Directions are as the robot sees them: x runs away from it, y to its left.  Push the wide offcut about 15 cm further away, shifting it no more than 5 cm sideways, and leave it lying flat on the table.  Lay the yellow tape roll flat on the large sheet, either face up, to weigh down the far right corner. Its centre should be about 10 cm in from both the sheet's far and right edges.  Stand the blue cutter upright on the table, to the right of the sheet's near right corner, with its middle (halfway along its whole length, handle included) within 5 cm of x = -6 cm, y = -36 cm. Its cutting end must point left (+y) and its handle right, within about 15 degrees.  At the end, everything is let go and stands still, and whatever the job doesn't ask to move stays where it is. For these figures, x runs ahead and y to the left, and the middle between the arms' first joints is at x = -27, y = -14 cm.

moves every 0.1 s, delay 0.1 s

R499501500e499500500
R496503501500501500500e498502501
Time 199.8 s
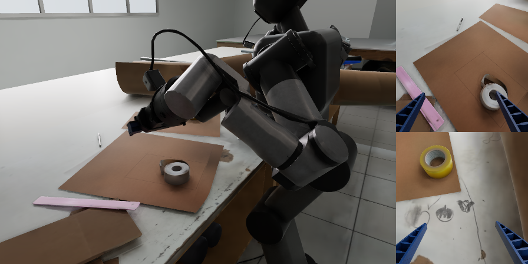C523 R562574611443582510520502598101e652542575 L467572427453557567582501557101e553565373

R490506501499502501500e495504503
R485509501498502502500e493505505
R481512501498502502500e491507506
R477514501498503502500e488508507
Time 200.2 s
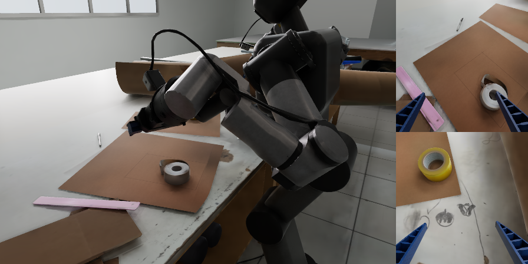C523 R557577612443581511523504597101e650543576 L467572427453557567582501557101e553565373

R473516500498503502500e486508508
R470517498499503502500e484509509
R467517496499502503500e482509509
R463517493499501503500e480508509
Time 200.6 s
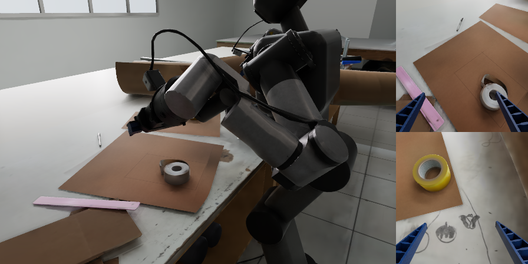C523 R546584612441580512528507596101e644546580 L467572427453557567582501557101e553565373

R462518492499501503500e478507510
R460517489500500503500e477505510
R460516487500500503500e476504510
R460514484501499503500e475503509
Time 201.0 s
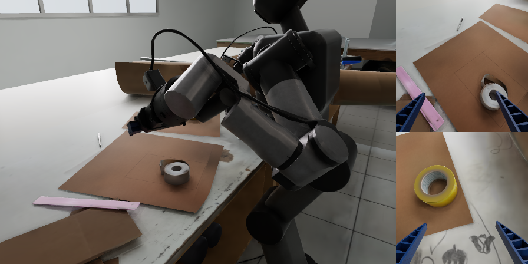C523 R531592609438577513530508595101e635549584 L467572427453557567582501557101e553565373

R461513483502498503500e475502509
R462512481502497503500e475500508
R465511480503496503500e476498507
R467510479503496503500e477497507
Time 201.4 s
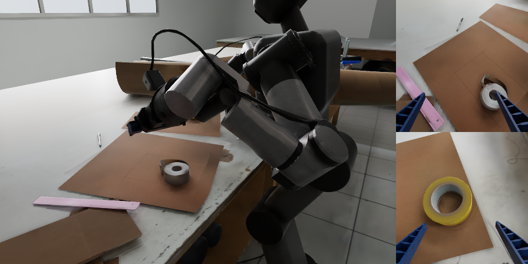C523 R515598603434574514528507596101e625549587 L467572427453557567582501557101e553565373

R471509479503496503500e478496506
R474507480503495502500e480495505
R477506481503495502500e481494504
R480505483503495502500e483494504
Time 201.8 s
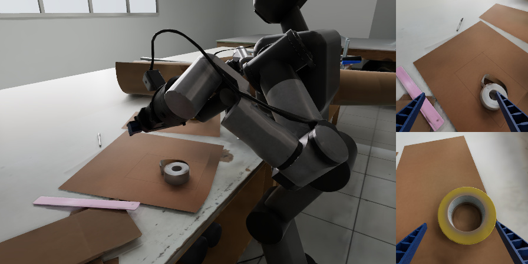C523 R503601595431571513523504597101e617548589 L467572427453557567582501557101e553565373

R484505484503495502500e486494503
R487504487503496502500e488495502
R490504490502497501500e490496502
R493502492e493497501
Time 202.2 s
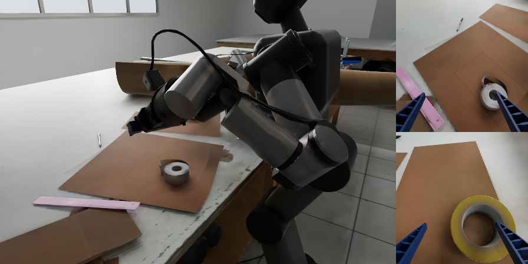C523 R497604589428568512517500599101e612546590 L467572427453557567582501557101e553565373

R496501495501499500500e496498501
R498500498e498499500
hold
hold
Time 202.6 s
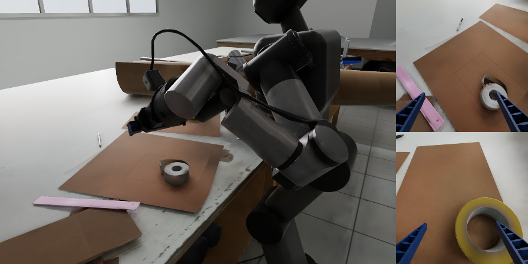C523 R496604588428568512516499599101e610545591 L467572427453557567582501557101e553565373

hold
hold
R498506499500499500467
R496512500500500500467
R497514500499500500481
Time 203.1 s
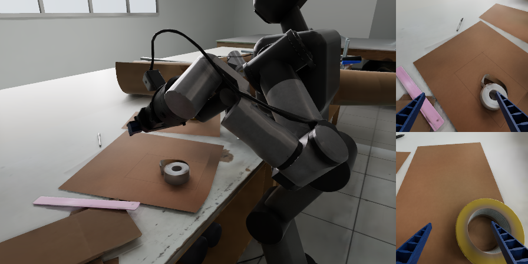C523 R495605588428568512515499599079e609546591 L467572427453557567582501557101e553565373

R497514500499500500484
R497515501500500500486
R497514500500500500493
R497514500
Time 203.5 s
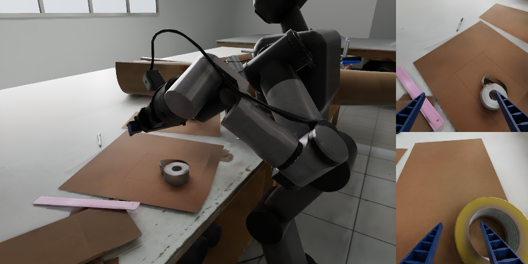C523 R493610588427568511515500599055e608549590 L467572427453557567582501557101e553565373

R496514500
R496513500
R496513501
R496514501
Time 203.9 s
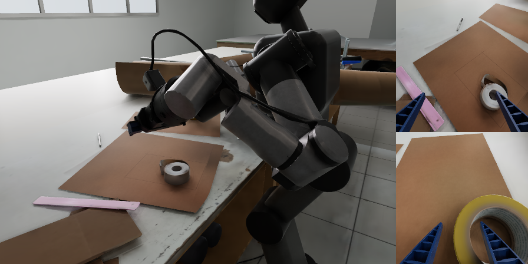C523 R491615588427568511515500599055e606553589 L467572427453557567582501557101e553565373

R497514500
R499508500500500500460
R500503500500500500460
R500501500500500500461
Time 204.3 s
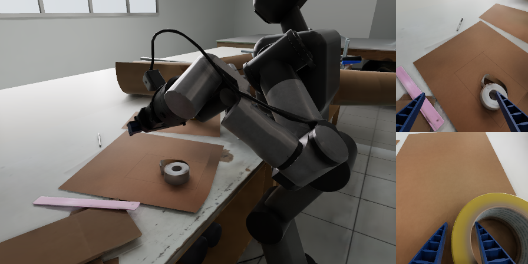C523 R490619589427568512515499599035e604555588 L467572427453557567582501557101e553565373

R501502499499500499472
R501502499499500499472
R501502499500500500472
R501496499
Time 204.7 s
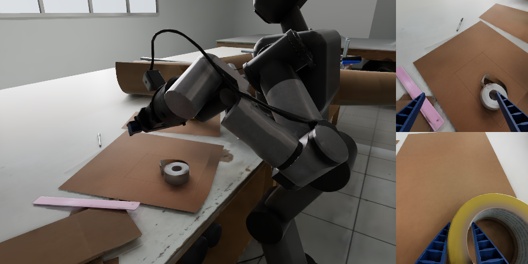C523 R490619589427568511515500599029e604555588 L467572427453557567582501557101e553565373

R501490499
R500487501
R497483503
R497481503
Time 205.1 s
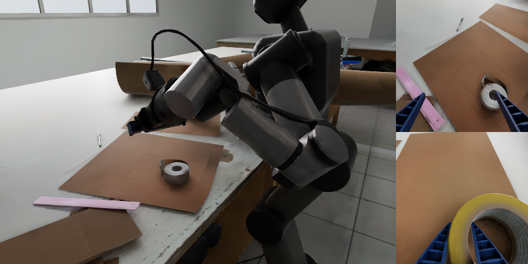C523 R491617588428569511515500599028e604553588 L467572427453557567582501557101e553565373

R497482502501500501474
R497482503501500501474
R497481502501500501474
R497482503
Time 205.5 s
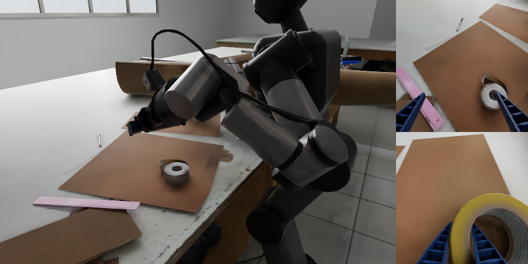C523 R491612588428569511515500599027e605551589 L467572427453557567582501557101e553565373

R497488502
R498493503
R498495503
R498495503
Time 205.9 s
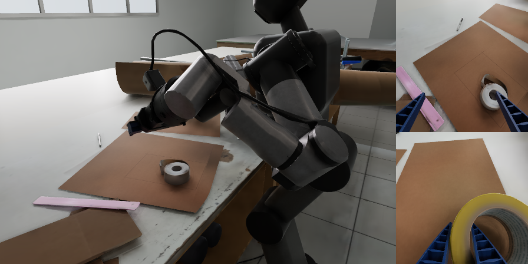C523 R491610588428569511515500599027e605549590 L467572427453557567582501557101e553565373

R498495502
R498495502
R498495502
R498497501
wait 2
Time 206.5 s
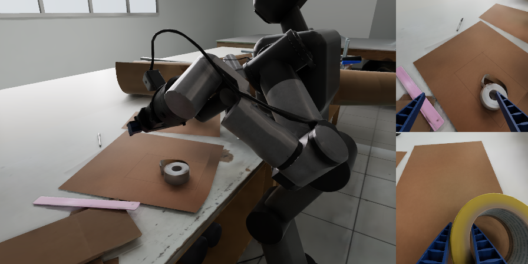C523 R490608588428568511515499599027e604549590 L467572427453557567582501557101e553565373

hold
R496500498e497501499
R486502493498499501490e489506498
R474504484497497501490e477511494
R461506473496496502490e466514490
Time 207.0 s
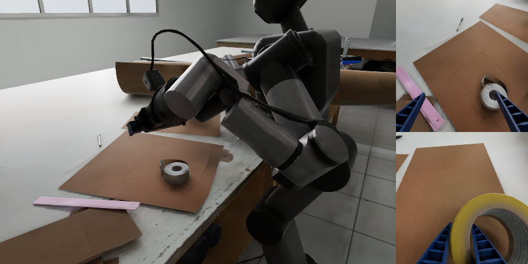C523 R486609587427568510514501599027e600551589 L467572427453557567582501557101e553565373

R451505462495494502490e455515485
R444504450496492501490e447513479
R441502439497491501490e441510472
R442501427498489501490e440506465
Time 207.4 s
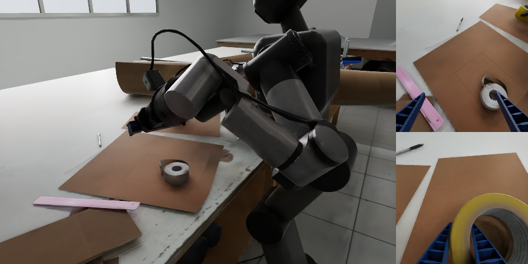C523 R466611570425566500505506600026e582556581 L467572427453557567582501557101e553565373

R446500420499487500490e441501459
R451497416500487500490e445496453
R459495416502487500490e451492451
R469495419504487500490e459490451
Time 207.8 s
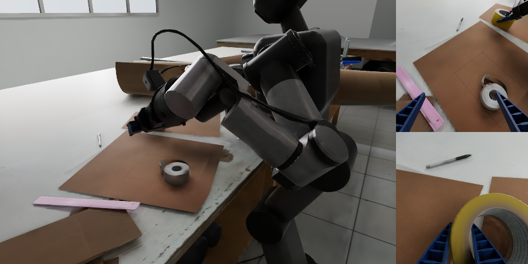C523 R444611538427566486487507599026e559556565 L467572427453557567582501557101e553565373

R478495427504489500490e468490454
R486496439504491500490e476490460
R491497455504493500490e484492469
R495498474503495500490e491495481
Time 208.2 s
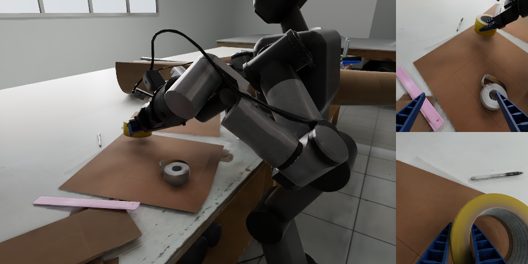C523 R436609511429568479473501596026e547553548 L467572427453557567582501557101e553565373

R499500490e497498493
hold
hold
hold
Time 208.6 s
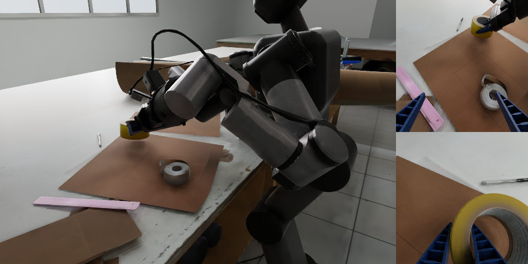C523 R435609506430568478470500595026e545552543 L467572427453557567582501557101e553565373

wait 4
R499506500
R499512501
R500516500
R501512500
R501511499
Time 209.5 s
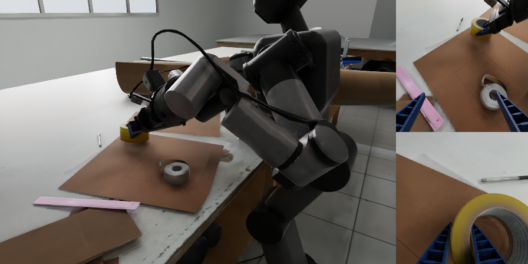C523 R434613507430568478470499595026e545553542 L467572427453557567582501557101e553565373

R500514499
R501515499
R501513499e499498497
R502509500500501499527e498497499
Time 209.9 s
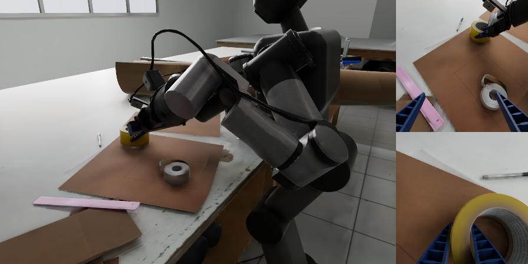C523 R434617506429567478470500595026e545555540 L467572427453557567582501557101e553565373

R503506502501500499527
R502504502500500499521
R502504501
R501503501
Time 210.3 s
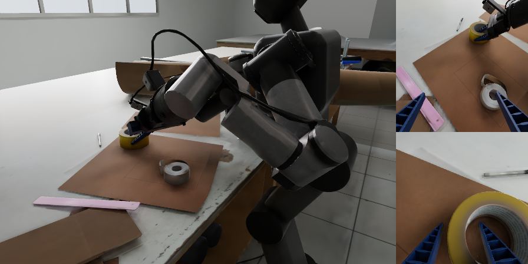C523 R434618506430568478470500595052e544554540 L467572427453557567582501557101e553565373

R501503500
R501502500
R503496500
R505490501
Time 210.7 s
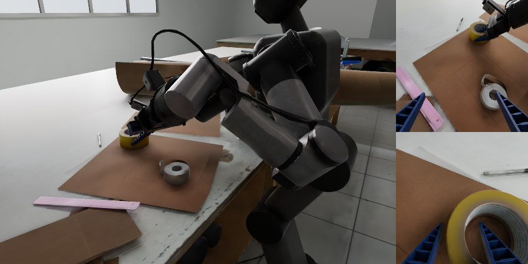C523 R435618506430568478470500595052e545554540 L467572427453557567582501557101e553565373

R506487504
R503491503
R503491503
R505489503
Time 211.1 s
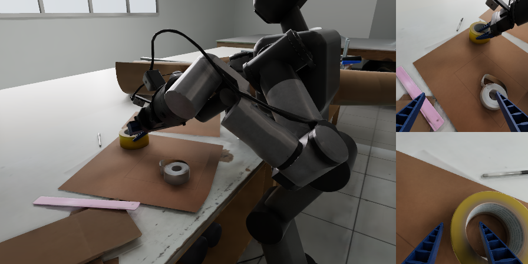C523 R437614506430568478470501595052e546552545 L467572427453557567582501557101e553565373

R505486504e501488513
R502490502e499489508
R502490503
R505488502
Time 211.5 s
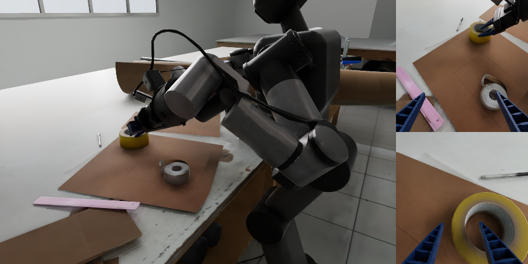C523 R438610507430568478470501595052e546549549 L467572427453557567582501557101e553565373

R505486504
R502491503
R500490502501500500519
R500487502501500500519
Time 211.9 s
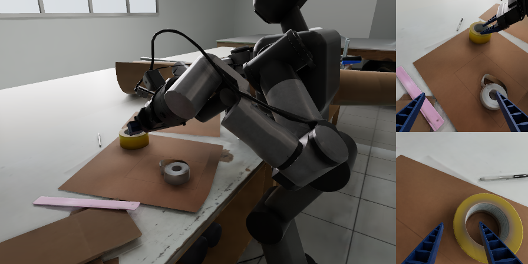C523 R440606508430568478470500595057e547547552 L467572427453557567582501557101e553565373

R499483501500500501509
R499489502
R499495501
R500499501
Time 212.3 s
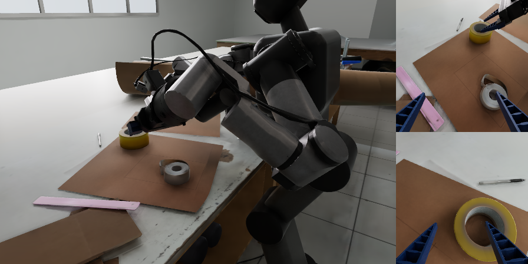C523 R440601508430568478470500595070e547545553 L467572427453557567582501557101e553565373

hold
hold
R500500502
hold
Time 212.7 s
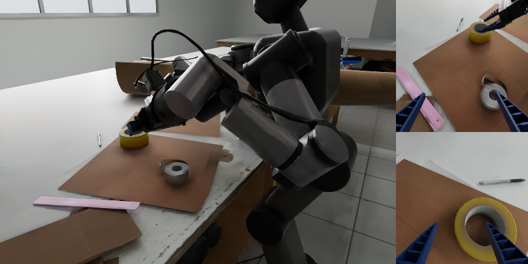C523 R440601508430568478470500595070e547545553 L467572427453557567582501557101e553565373

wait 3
R502502503501500498500e500498501
R510509509502501494500e500495503
R521518517503503489500e502491508
R534526526504504484500e504488512
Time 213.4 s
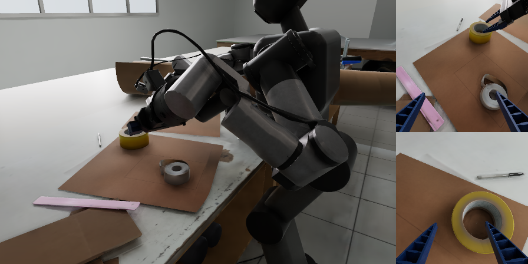C523 R443604510434573480471500596070e547543554 L467572427453557567582501557101e553565373

R545529534505505480500e505484515
R555530542506507477500e506481516
R564527546506508474500e508479517
R573521548506509473500e509478517
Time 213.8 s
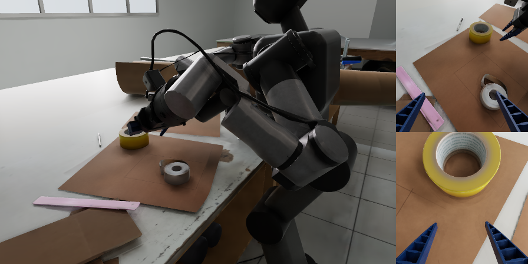C523 R465617525460591490481502598070e549537560 L467572427453557567582501557101e553565373

R577513547505509473500e511477517
R579506543504510472500e511478515
R575498538504510474500e511480513
R567493530502509478500e511482512
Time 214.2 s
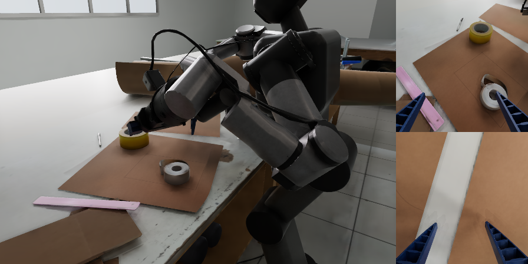C523 R498621542500600498496502600070e553528566 L467572427453557567582501557101e553565373

R556490522501509481500e510485510
R542490515501507486500e507489507
R524494508500504492500e505493504
R510498504500501497500e502497502
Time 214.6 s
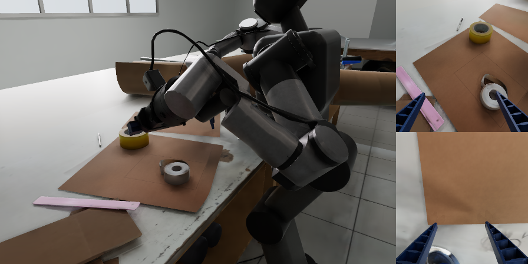C523 R520618550524597498508500600070e557523570 L467572427453557567582501557101e553565373

R502500501
hold
hold
hold
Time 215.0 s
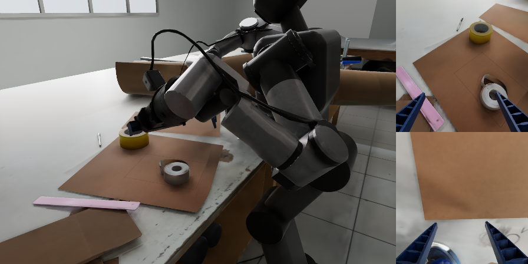C523 R521617551526597498508500600070e557522570 L467572427453557567582501557101e553565373

R500504500
R500507500
R500508499
R500507499
R501507500
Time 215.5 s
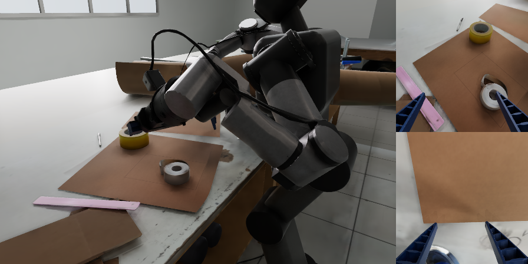C523 R521619551525597498508500600070e557523570 L467572427453557567582501557101e553565373

R501507500
R501506499
R500505499
R500505500
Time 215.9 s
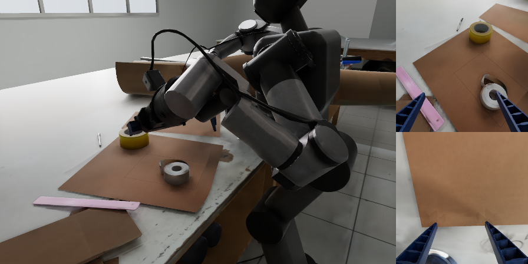C523 R521621551525597498508500600070e556524570 L467572427453557567582501557101e553565373

R500506500
R501506499
R501505499
R501505499
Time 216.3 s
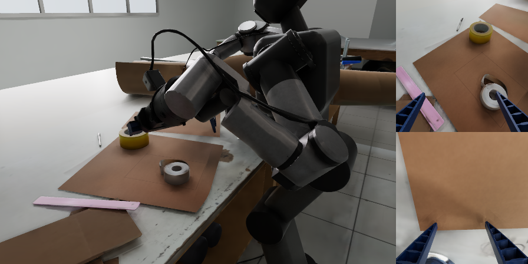C523 R521623551525597498508500600070e556525570 L467572427453557567582501557101e553565373

R500505499
R500506500
R500506500
R501505499
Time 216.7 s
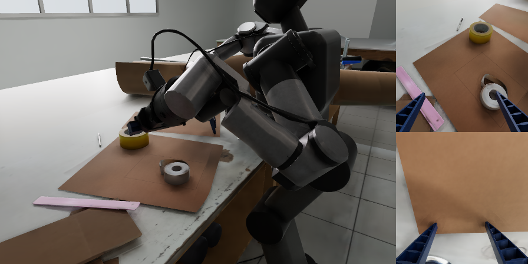C523 R521625551525597498508500600070e556526570 L467572427453557567582501557101e553565373

R501504499
R501503499
R501503499
R501503499
R501503499
R501503499
R501503499
R501502499
R501502499
R501503499
R501503499
R501502499
R501502499
R500501500
R499500500
R494500504500500501500
R490500507500500503500
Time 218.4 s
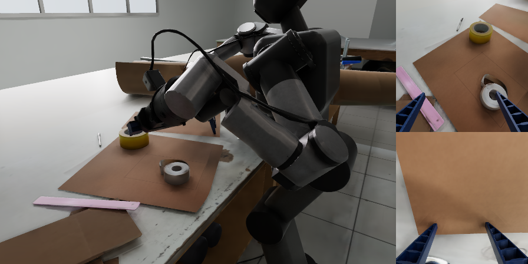C523 R521625551525597498508500600070e556527569 L467572427453557567582501557101e553565373

R487501508500500504500
R487501508500500505500
R487501509501501505500
R487501509501500504500
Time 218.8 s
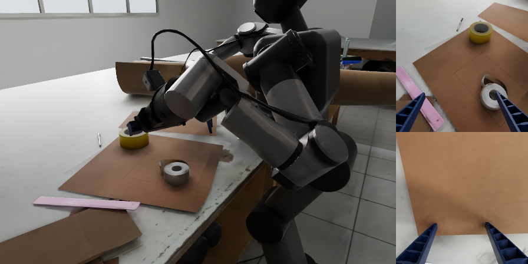C523 R516625554520598498508500600070e556527570 L467572427453557567582501557101e553565373

R486501509500500504500
R487501508500500504500
R487501508500500505500
R487501508500500505500
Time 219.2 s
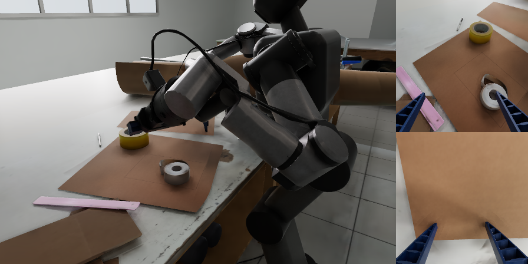C523 R511625557515599499508500600070e556527570 L467572427453557567582501557101e553565373

R487501509501501504500
R487501509501501504500
R488501508500500504500e502507502
R488501508500500504500e502507503
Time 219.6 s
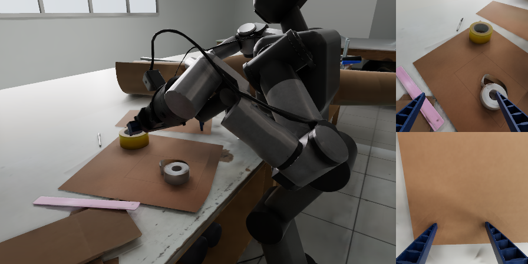C523 R506625561509600500508499600070e556528570 L467572427453557567582501557101e553565373

R489502508500501504500
R488501509500500504500
R487501509500500504500
R488501509500500504500
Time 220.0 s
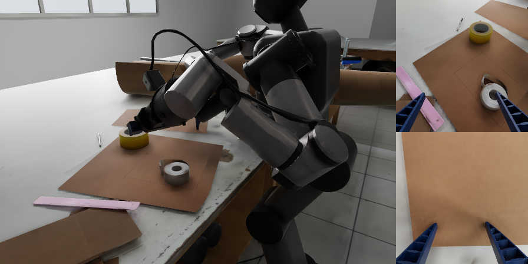C523 R501625564503600500508500600070e556529570 L467572427453557567582501557101e553565373

R488501508500500504500
R488501508500500504500
R488502507501500504500
R488502507501500504500
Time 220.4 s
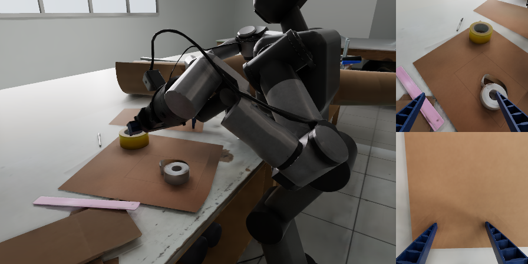C523 R496625568498600500508500600070e556530570 L467572427453557567582501557101e553565373

R488501507500500504500
R489502508500500504500
R493502505
R494502504500500502500
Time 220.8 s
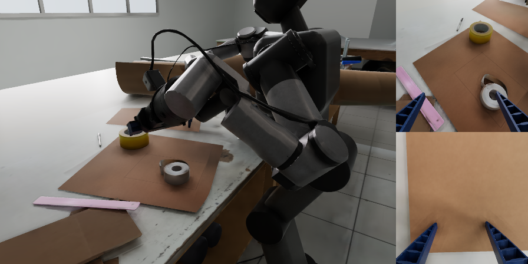C523 R491625570492600501508500600070e556531570 L467572427453557567582501557101e553565373

R493502505500500502500
R493502505500501502500
R496496502
R499490501
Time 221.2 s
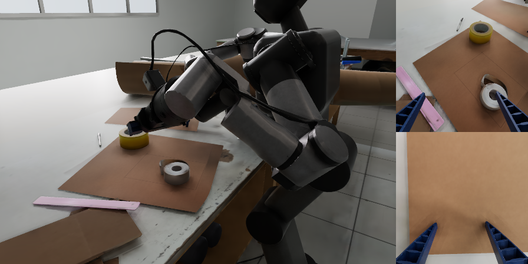C523 R489625572490599501509500600070e556532569 L467572427453557567582501557101e553565373

R500485500
R499483500
R499483499
R499484499
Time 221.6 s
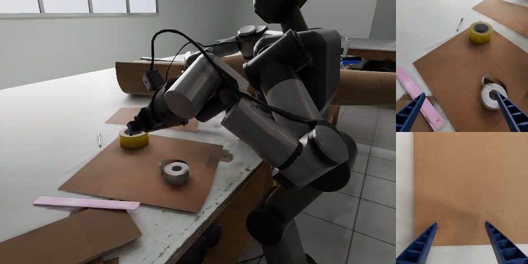C523 R489620572490599501509500600070e556529570 L467572427453557567582501557101e553565373

R499490500
R499496500
hold
hold
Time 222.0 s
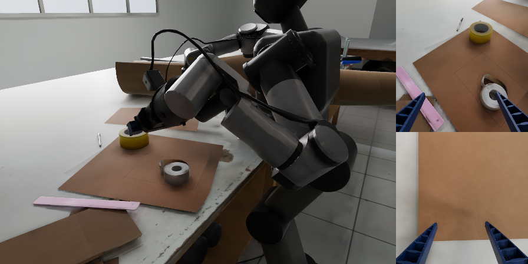C523 R489617572490599501509500600070e556528570 L467572427453557567582501557101e553565373

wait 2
R504501498500500498500
R507504497500500497500
R508506497499500496500
R509507497499500496500
R508507498500501497500
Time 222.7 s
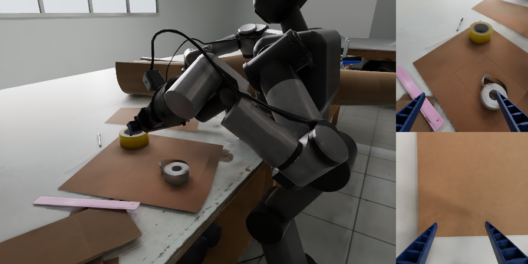C523 R491618572494600500509500600070e556528570 L467572427453557567582501557101e553565373

R508506497500501497500
R507506497500500497500
R505506498
R504507499
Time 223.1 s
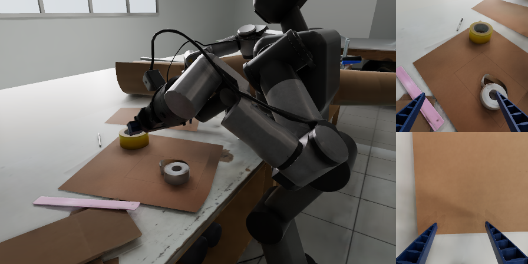C523 R494620571497600500510500600070e556529569 L467572427453557567582501557101e553565373

R503507499500500498500
R503506500
R503505499
R503505499
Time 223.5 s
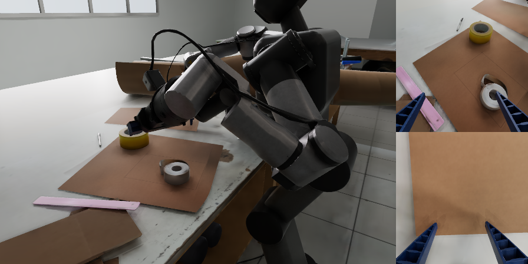C523 R494622570499600500509500600070e555530569 L467572427453557567582501557101e553565373

R502505500500500499500
R503505501
R503506499
R503506499500501499500
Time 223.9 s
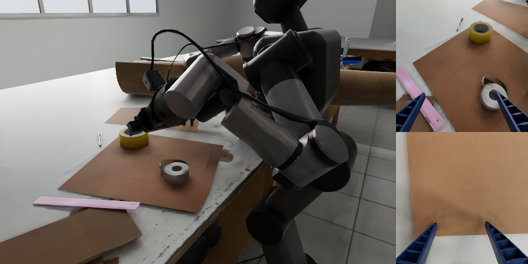C523 R495623570499600500509500600070e555531569 L467572427453557567582501557101e553565373

R503505500
R502505500500500498500
R502505499
R502505498
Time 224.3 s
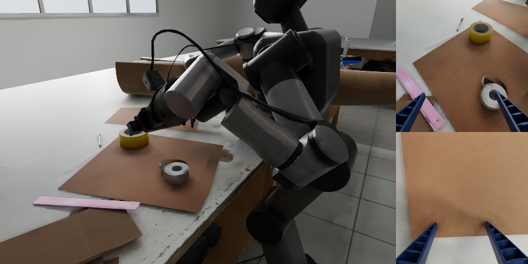C523 R496625570501600500510500599070e554532568 L467572427453557567582501557101e553565373

R502504499
R502503500
R502503500
R502503500
R502503500
R502503500
R502502500
R502502500
R502502500
R502502500
R502502500
R502502500
R502502500
R501501500
R500501501
R495501503500500502500
R489501506501500505500
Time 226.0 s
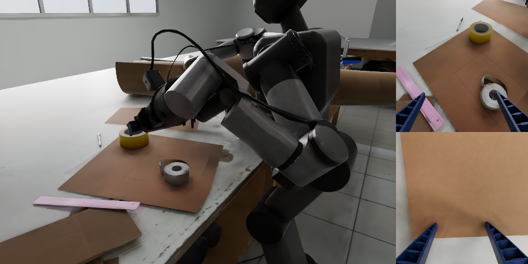C523 R496625570501600500510500599070e554532568 L467572427453557567582501557101e553565373

R486501508501500507500
R488502507500500506500
R492502505500500504500
R492502505501500504500
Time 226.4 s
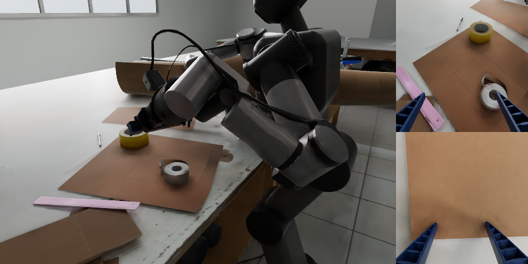C523 R491625572493600501510500600070e555532569 L467572427453557567582501557101e553565373

R491502506501500505500
R492502505500500504500
R497496503
R499490501
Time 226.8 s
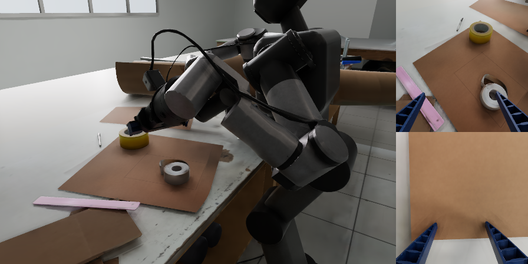C523 R488625574488599501510500600070e556532570 L467572427453557567582501557101e553565373

R499485501
R498482500
R498482500
R498484500
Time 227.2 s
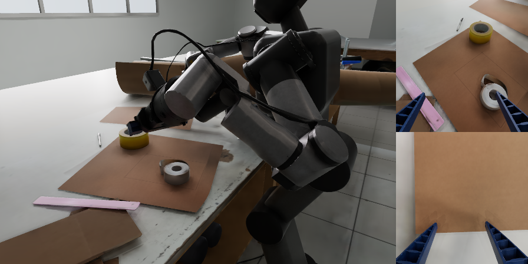C523 R488620574488599501510500600070e557530570 L467572427453557567582501557101e553565373

R498490500
R498495500
R499497500
R499497500
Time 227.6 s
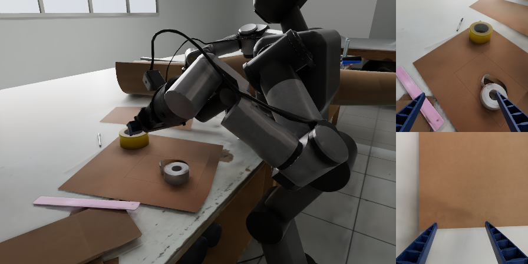C523 R488618574488599501510500600070e557528571 L467572427453557567582501557101e553565373

R498497500
R498497500
hold
hold
hold
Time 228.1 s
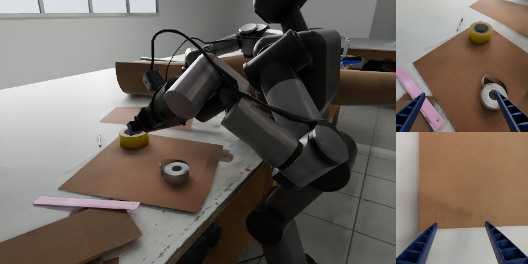C523 R488617575488599501510500600070e557528571 L467572427453557567582501557101e553565373

hold
R501501499e501500501
R505502498497502500500e505502505
R510502498492504500500e511505511
R515503498488505501500e518507517
R519502498486506502500e525509521
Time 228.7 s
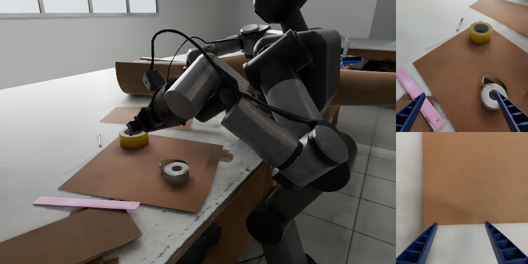C523 R490617573487599494513508599070e560529574 L467572427453557567582501557101e553565373

R522499500484508502500e531511524
R525494503483509503500e537511525
R527487508483510505500e544509525
R529480514484511506500e550507524
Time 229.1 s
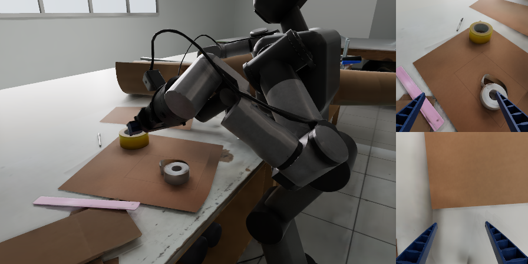C523 R499615572481594472522532592070e574532583 L467572427453557567582501557101e553565373

R532473521485511507500e555504521
R535467526488510509500e560500517
R539461531491510510500e564493512
R543455532495509509500e564486506
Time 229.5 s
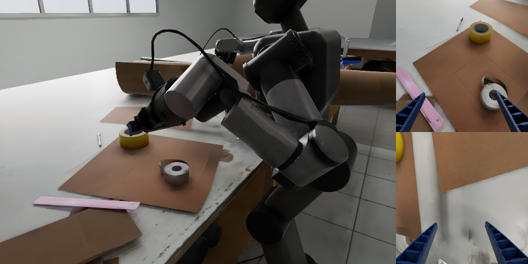C523 R512601580464583458529553580070e597533591 L467572427453557567582501557101e553565373

R547450531499508508500e563479500
R548447525503505507500e559471493
R548447518507502505500e553464487
R545448508510499502500e545458482
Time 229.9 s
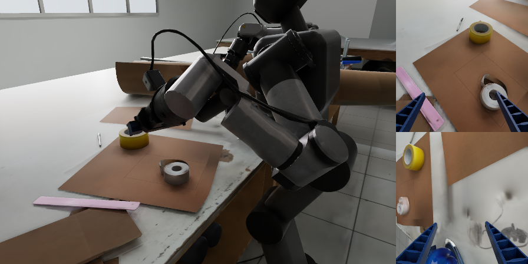C523 R530579591451578461529556578070e621523590 L467572427453557567582501557101e553565373

R541452497511496499500e535453478
R535458486513493496500e524450474
R529464477514491493500e514449472
R524473468513488490500e502446470
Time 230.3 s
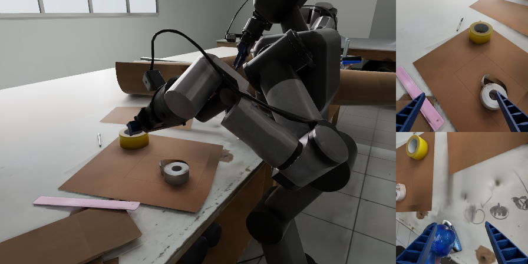C523 R546559588455584471522542588070e634504581 L467572427453557567582501557101e553565373

R522488463512486486500e491450471
R520496460510484484500e484456473
R519502459509484483500e477461475
R518508461507485483500e474466476
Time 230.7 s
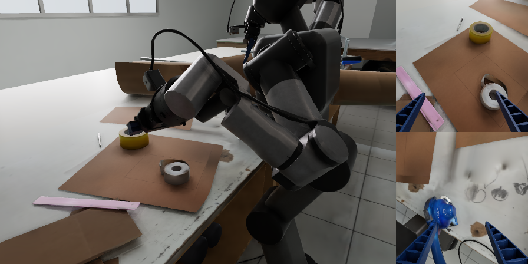C523 R554553571477595478508524597070e631484570 L467572427453557567582501557101e553565373

R519511463505485483500e472472479
R519512468504486483500e472478482
R518511473503488485500e474484485
R515510479502491488500e479488488
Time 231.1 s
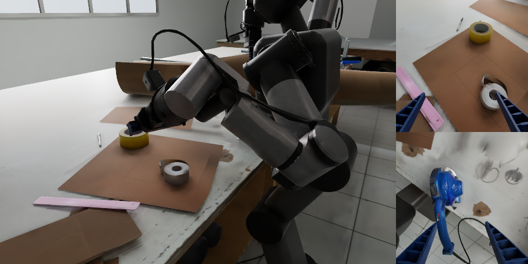C523 R561556556504598483492518598070e620473561 L467572427453557567582501557101e553565373

R512508485501493491500e484492492
R508505492501496495500e491496496
R503502497e497499498
hold
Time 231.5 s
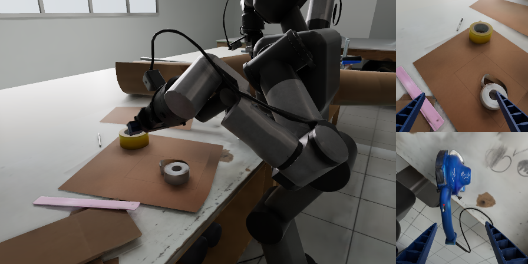C523 R565559551515598485486517597070e615470558 L467572427453557567582501557101e553565373

hold
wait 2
R500506497e497499499
R499520487501501500500e492497496
R502534476501503500500e487495493
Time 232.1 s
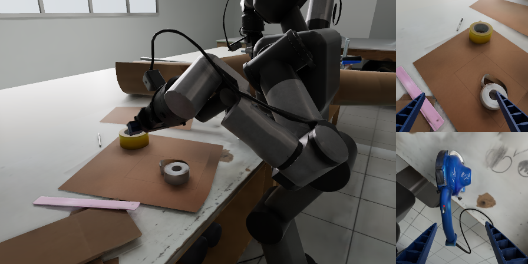C523 R565561550515598486486517598070e613470558 L467572427453557567582501557101e553565373

R509540470501503499500e484495492
R513537471500502498500e484495493
R512524480e489497495
R507510492e496499498
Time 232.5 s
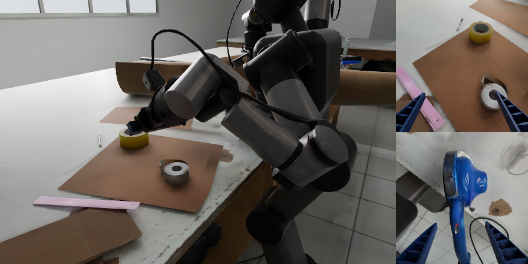C523 R567575539515598486490516598070e608468555 L467572427453557567582501557101e553565373

R502502499
hold
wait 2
R501506499501501501494
R503512498501501501494
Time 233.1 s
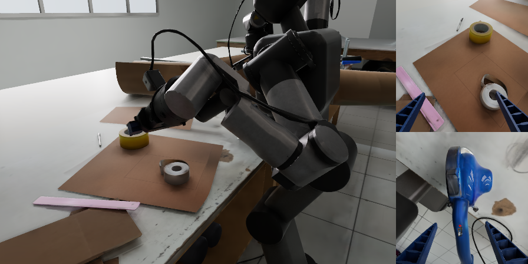C523 R568577537515598486491516598069e607468555 L467572427453557567582501557101e553565373

R505513499
R504509499501500500500
R503510499501500500495
R503512499501500500495
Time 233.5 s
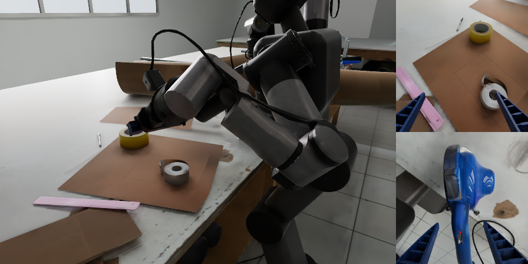C523 R570582537514598487491514599064e605468554 L467572427453557567582501557101e553565373

R504513498
R503510499
R503509499e494504506
R502510499e494504507
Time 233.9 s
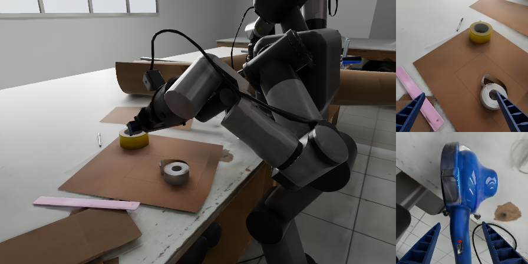C523 R570586536514598488491513599061e601468554 L467572427453557567582501557101e553565373

R502509497
R502508498
R502508499
R501506500
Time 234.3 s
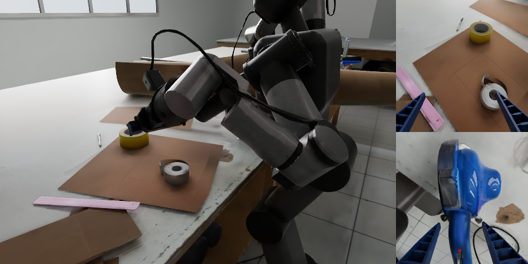C523 R571590536514598488491514599061e599469555 L467572427453557567582501557101e553565373

R501503500500500500460
R500501500500500500460
R501500500500500500460
R500500500500500500470e502502504
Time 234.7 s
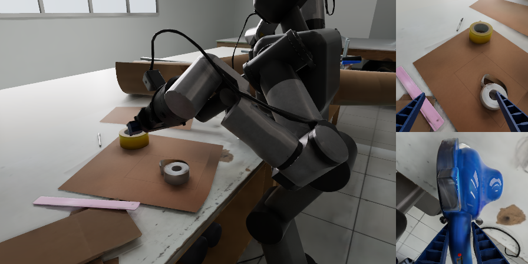C523 R571591535514598488491514599031e597469555 L467572427453557567582501557101e553565373

R500500500500500500470
R500500500500500500470
R500494500
R500488500
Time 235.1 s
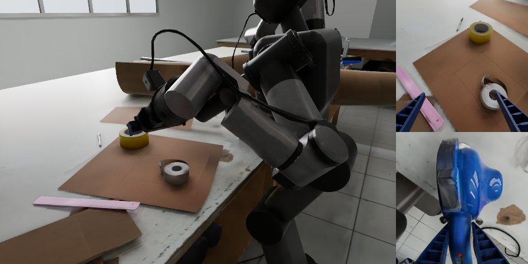C523 R572591535514598488491514599031e598469556 L467572427453557567582501557101e553565373

R498490500
R496490500
R498487500
R497490500
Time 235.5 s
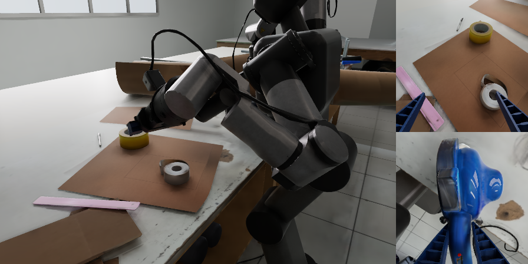C523 R572587535515598488491514599031e602469556 L467572427453557567582501557101e553565373

R496495500
R497498500
R498499500
R498499500
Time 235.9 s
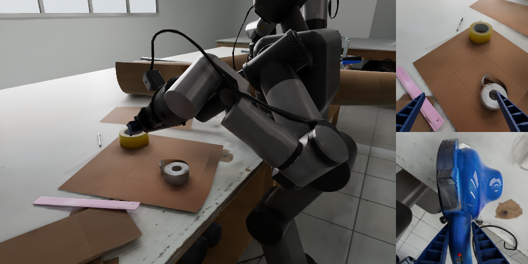C523 R572585535514598488491514599031e604469556 L467572427453557567582501557101e553565373

R498499500
R498499500
hold
hold
hold
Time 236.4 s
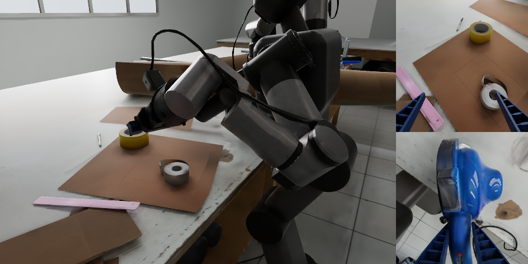C523 R571585535514598488491514599031e604469556 L467572427453557567582501557101e553565373

hold
R499500502500498500490e499501501
R498500505500491500490e496501502
R496501508500484500490e493502502
R493502511501478500490e490502503
R491502514502473500490e488503503
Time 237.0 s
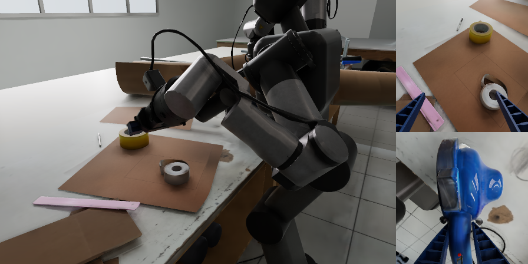C523 R570585538515598491473513595031e602469557 L467572427453557567582501557101e553565373

R489501515501470500490e487503503
R488501516501469499490e487504503
R488502515501471499490e487504504
R488502513500473499490e488505504
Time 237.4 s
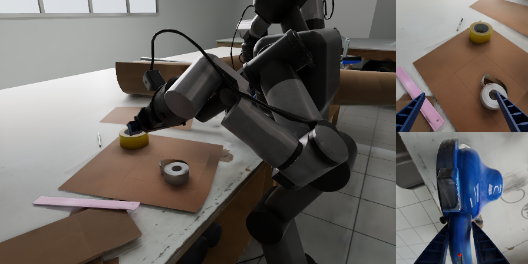C523 R565585545517599500434511574031e597471558 L467572427453557567582501557101e553565373

R489501511500477498490e490504503
R492501508501482499490e491503502
R495501504501489499490e495502501
R499501501500496499490e497501501
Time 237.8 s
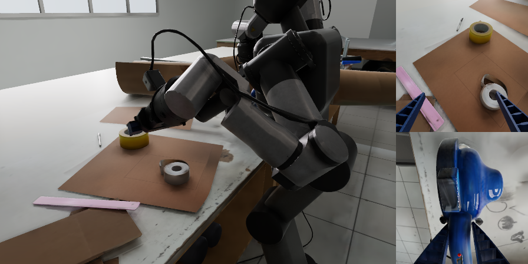C523 R561585549517598506415512551031e594472559 L467572427453557567582501557101e553565373

hold
hold
hold
hold
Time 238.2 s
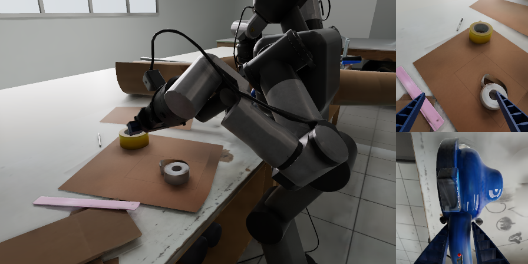C523 R560586549518598506414512549031e593472560 L467572427453557567582501557101e553565373

hold
hold
hold
hold
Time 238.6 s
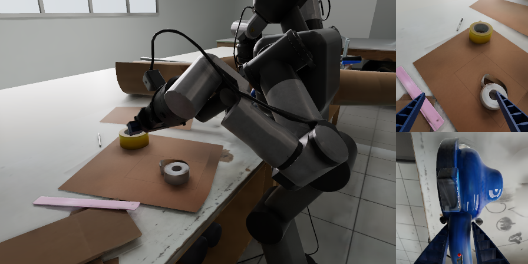C523 R560586549518598506414513549031e593473560 L467572427453557567582501557101e553565373

hold
hold
hold
hold
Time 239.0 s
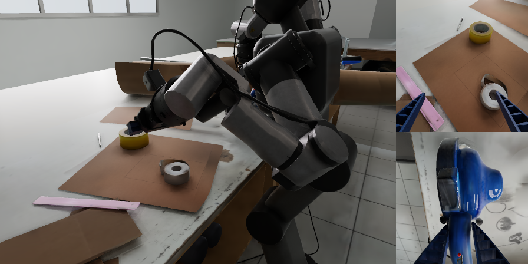C523 R560586549518598506414513549031e593473560 L467572427453557567582501557101e553565373

hold
hold
R500502500
R500504500
R501505500
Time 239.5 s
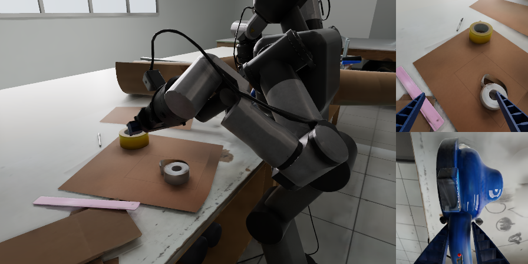C523 R560586549518598506413512548031e593473560 L467572427453557567582501557101e553565373

R501504500
R501504500
R501504500
R501504500e498505507
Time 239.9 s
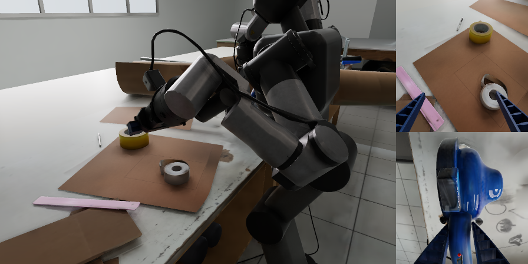C523 R560588549518598506413512548031e591473560 L467572427453557567582501557101e553565373

R501504499e498505507
R501503498
R500503499
R500503499
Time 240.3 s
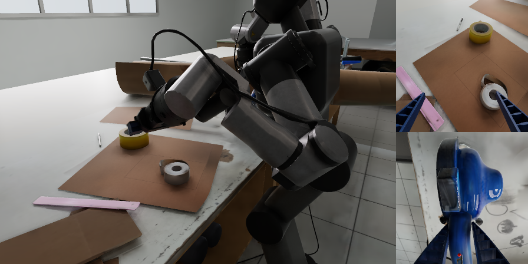C523 R560590550518598506413513549031e591474561 L467572427453557567582501557101e553565373

R500503499
R501504500
R501504500
R501502499500500500533e500504505
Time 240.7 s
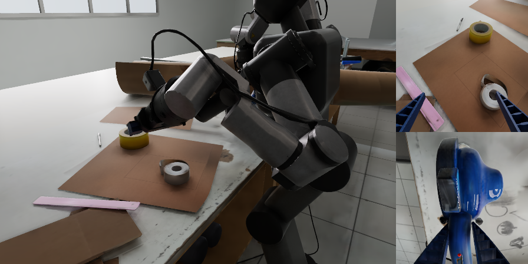C523 R560591550518598507413512548031e590475562 L467572427453557567582501557101e553565373

R501501499500500500533e501504505
R501501499499501500526
R502500499499501499506
hold
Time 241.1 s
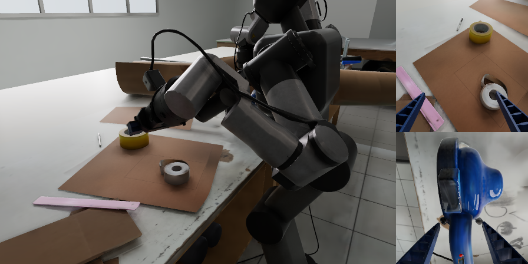C523 R560591550517598506413512548062e590476563 L467572427453557567582501557101e553565373

hold
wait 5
R497494501501500500500e502498499
R492478503502500500500e509495497
R486459502e518492496
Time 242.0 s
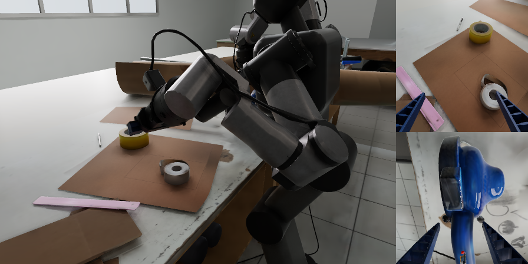C523 R560589550519598507414513549062e591475563 L467572427453557567582501557101e553565373

R485448497e523491495
R489449493499500502500e522492495
R494465494e516495497
R497485498e508498499
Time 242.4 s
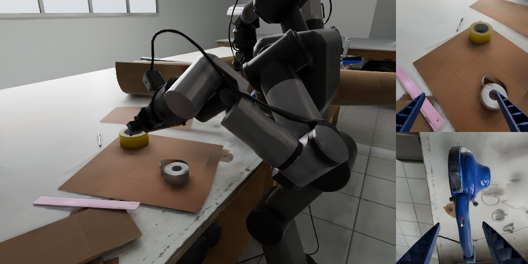C523 R557570548519598506414514549062e597473561 L467572427453557567582501557101e553565373

R499497499
hold
hold
hold
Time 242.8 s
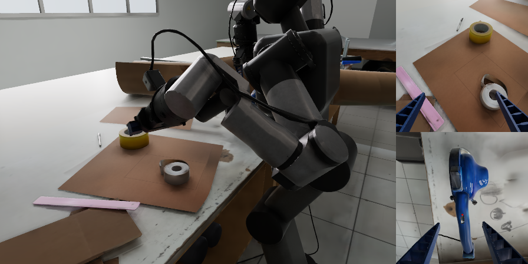C523 R556568548518598506414513549062e599472561 L467572427453557567582501557101e553565373

hold
hold
hold
hold
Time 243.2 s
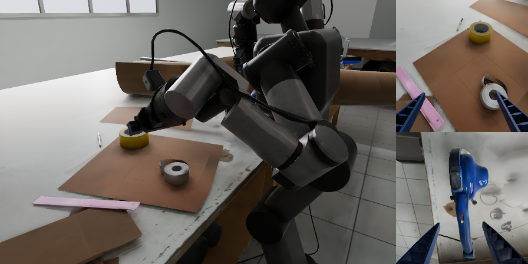C523 R556568548518598506414513549062e599472561 L467572427453557567582501557101e553565373

hold
hold
hold
hold
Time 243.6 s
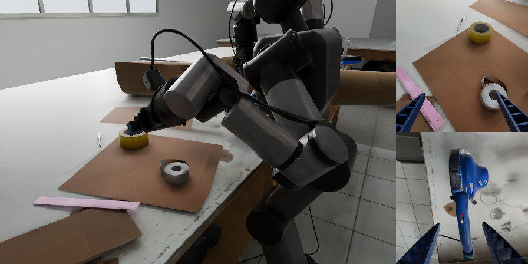C523 R556568548518598506414513549062e599472561 L467572427453557567582501557101e553565373

hold
hold
hold
hold
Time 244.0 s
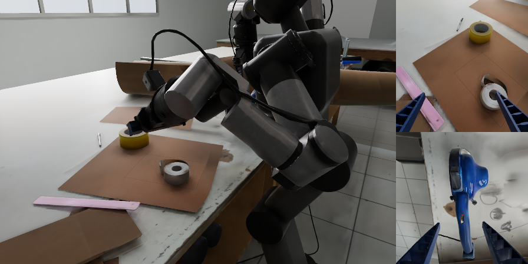C523 R556568548518598506414513549062e599472561 L467572427453557567582501557101e553565373

done
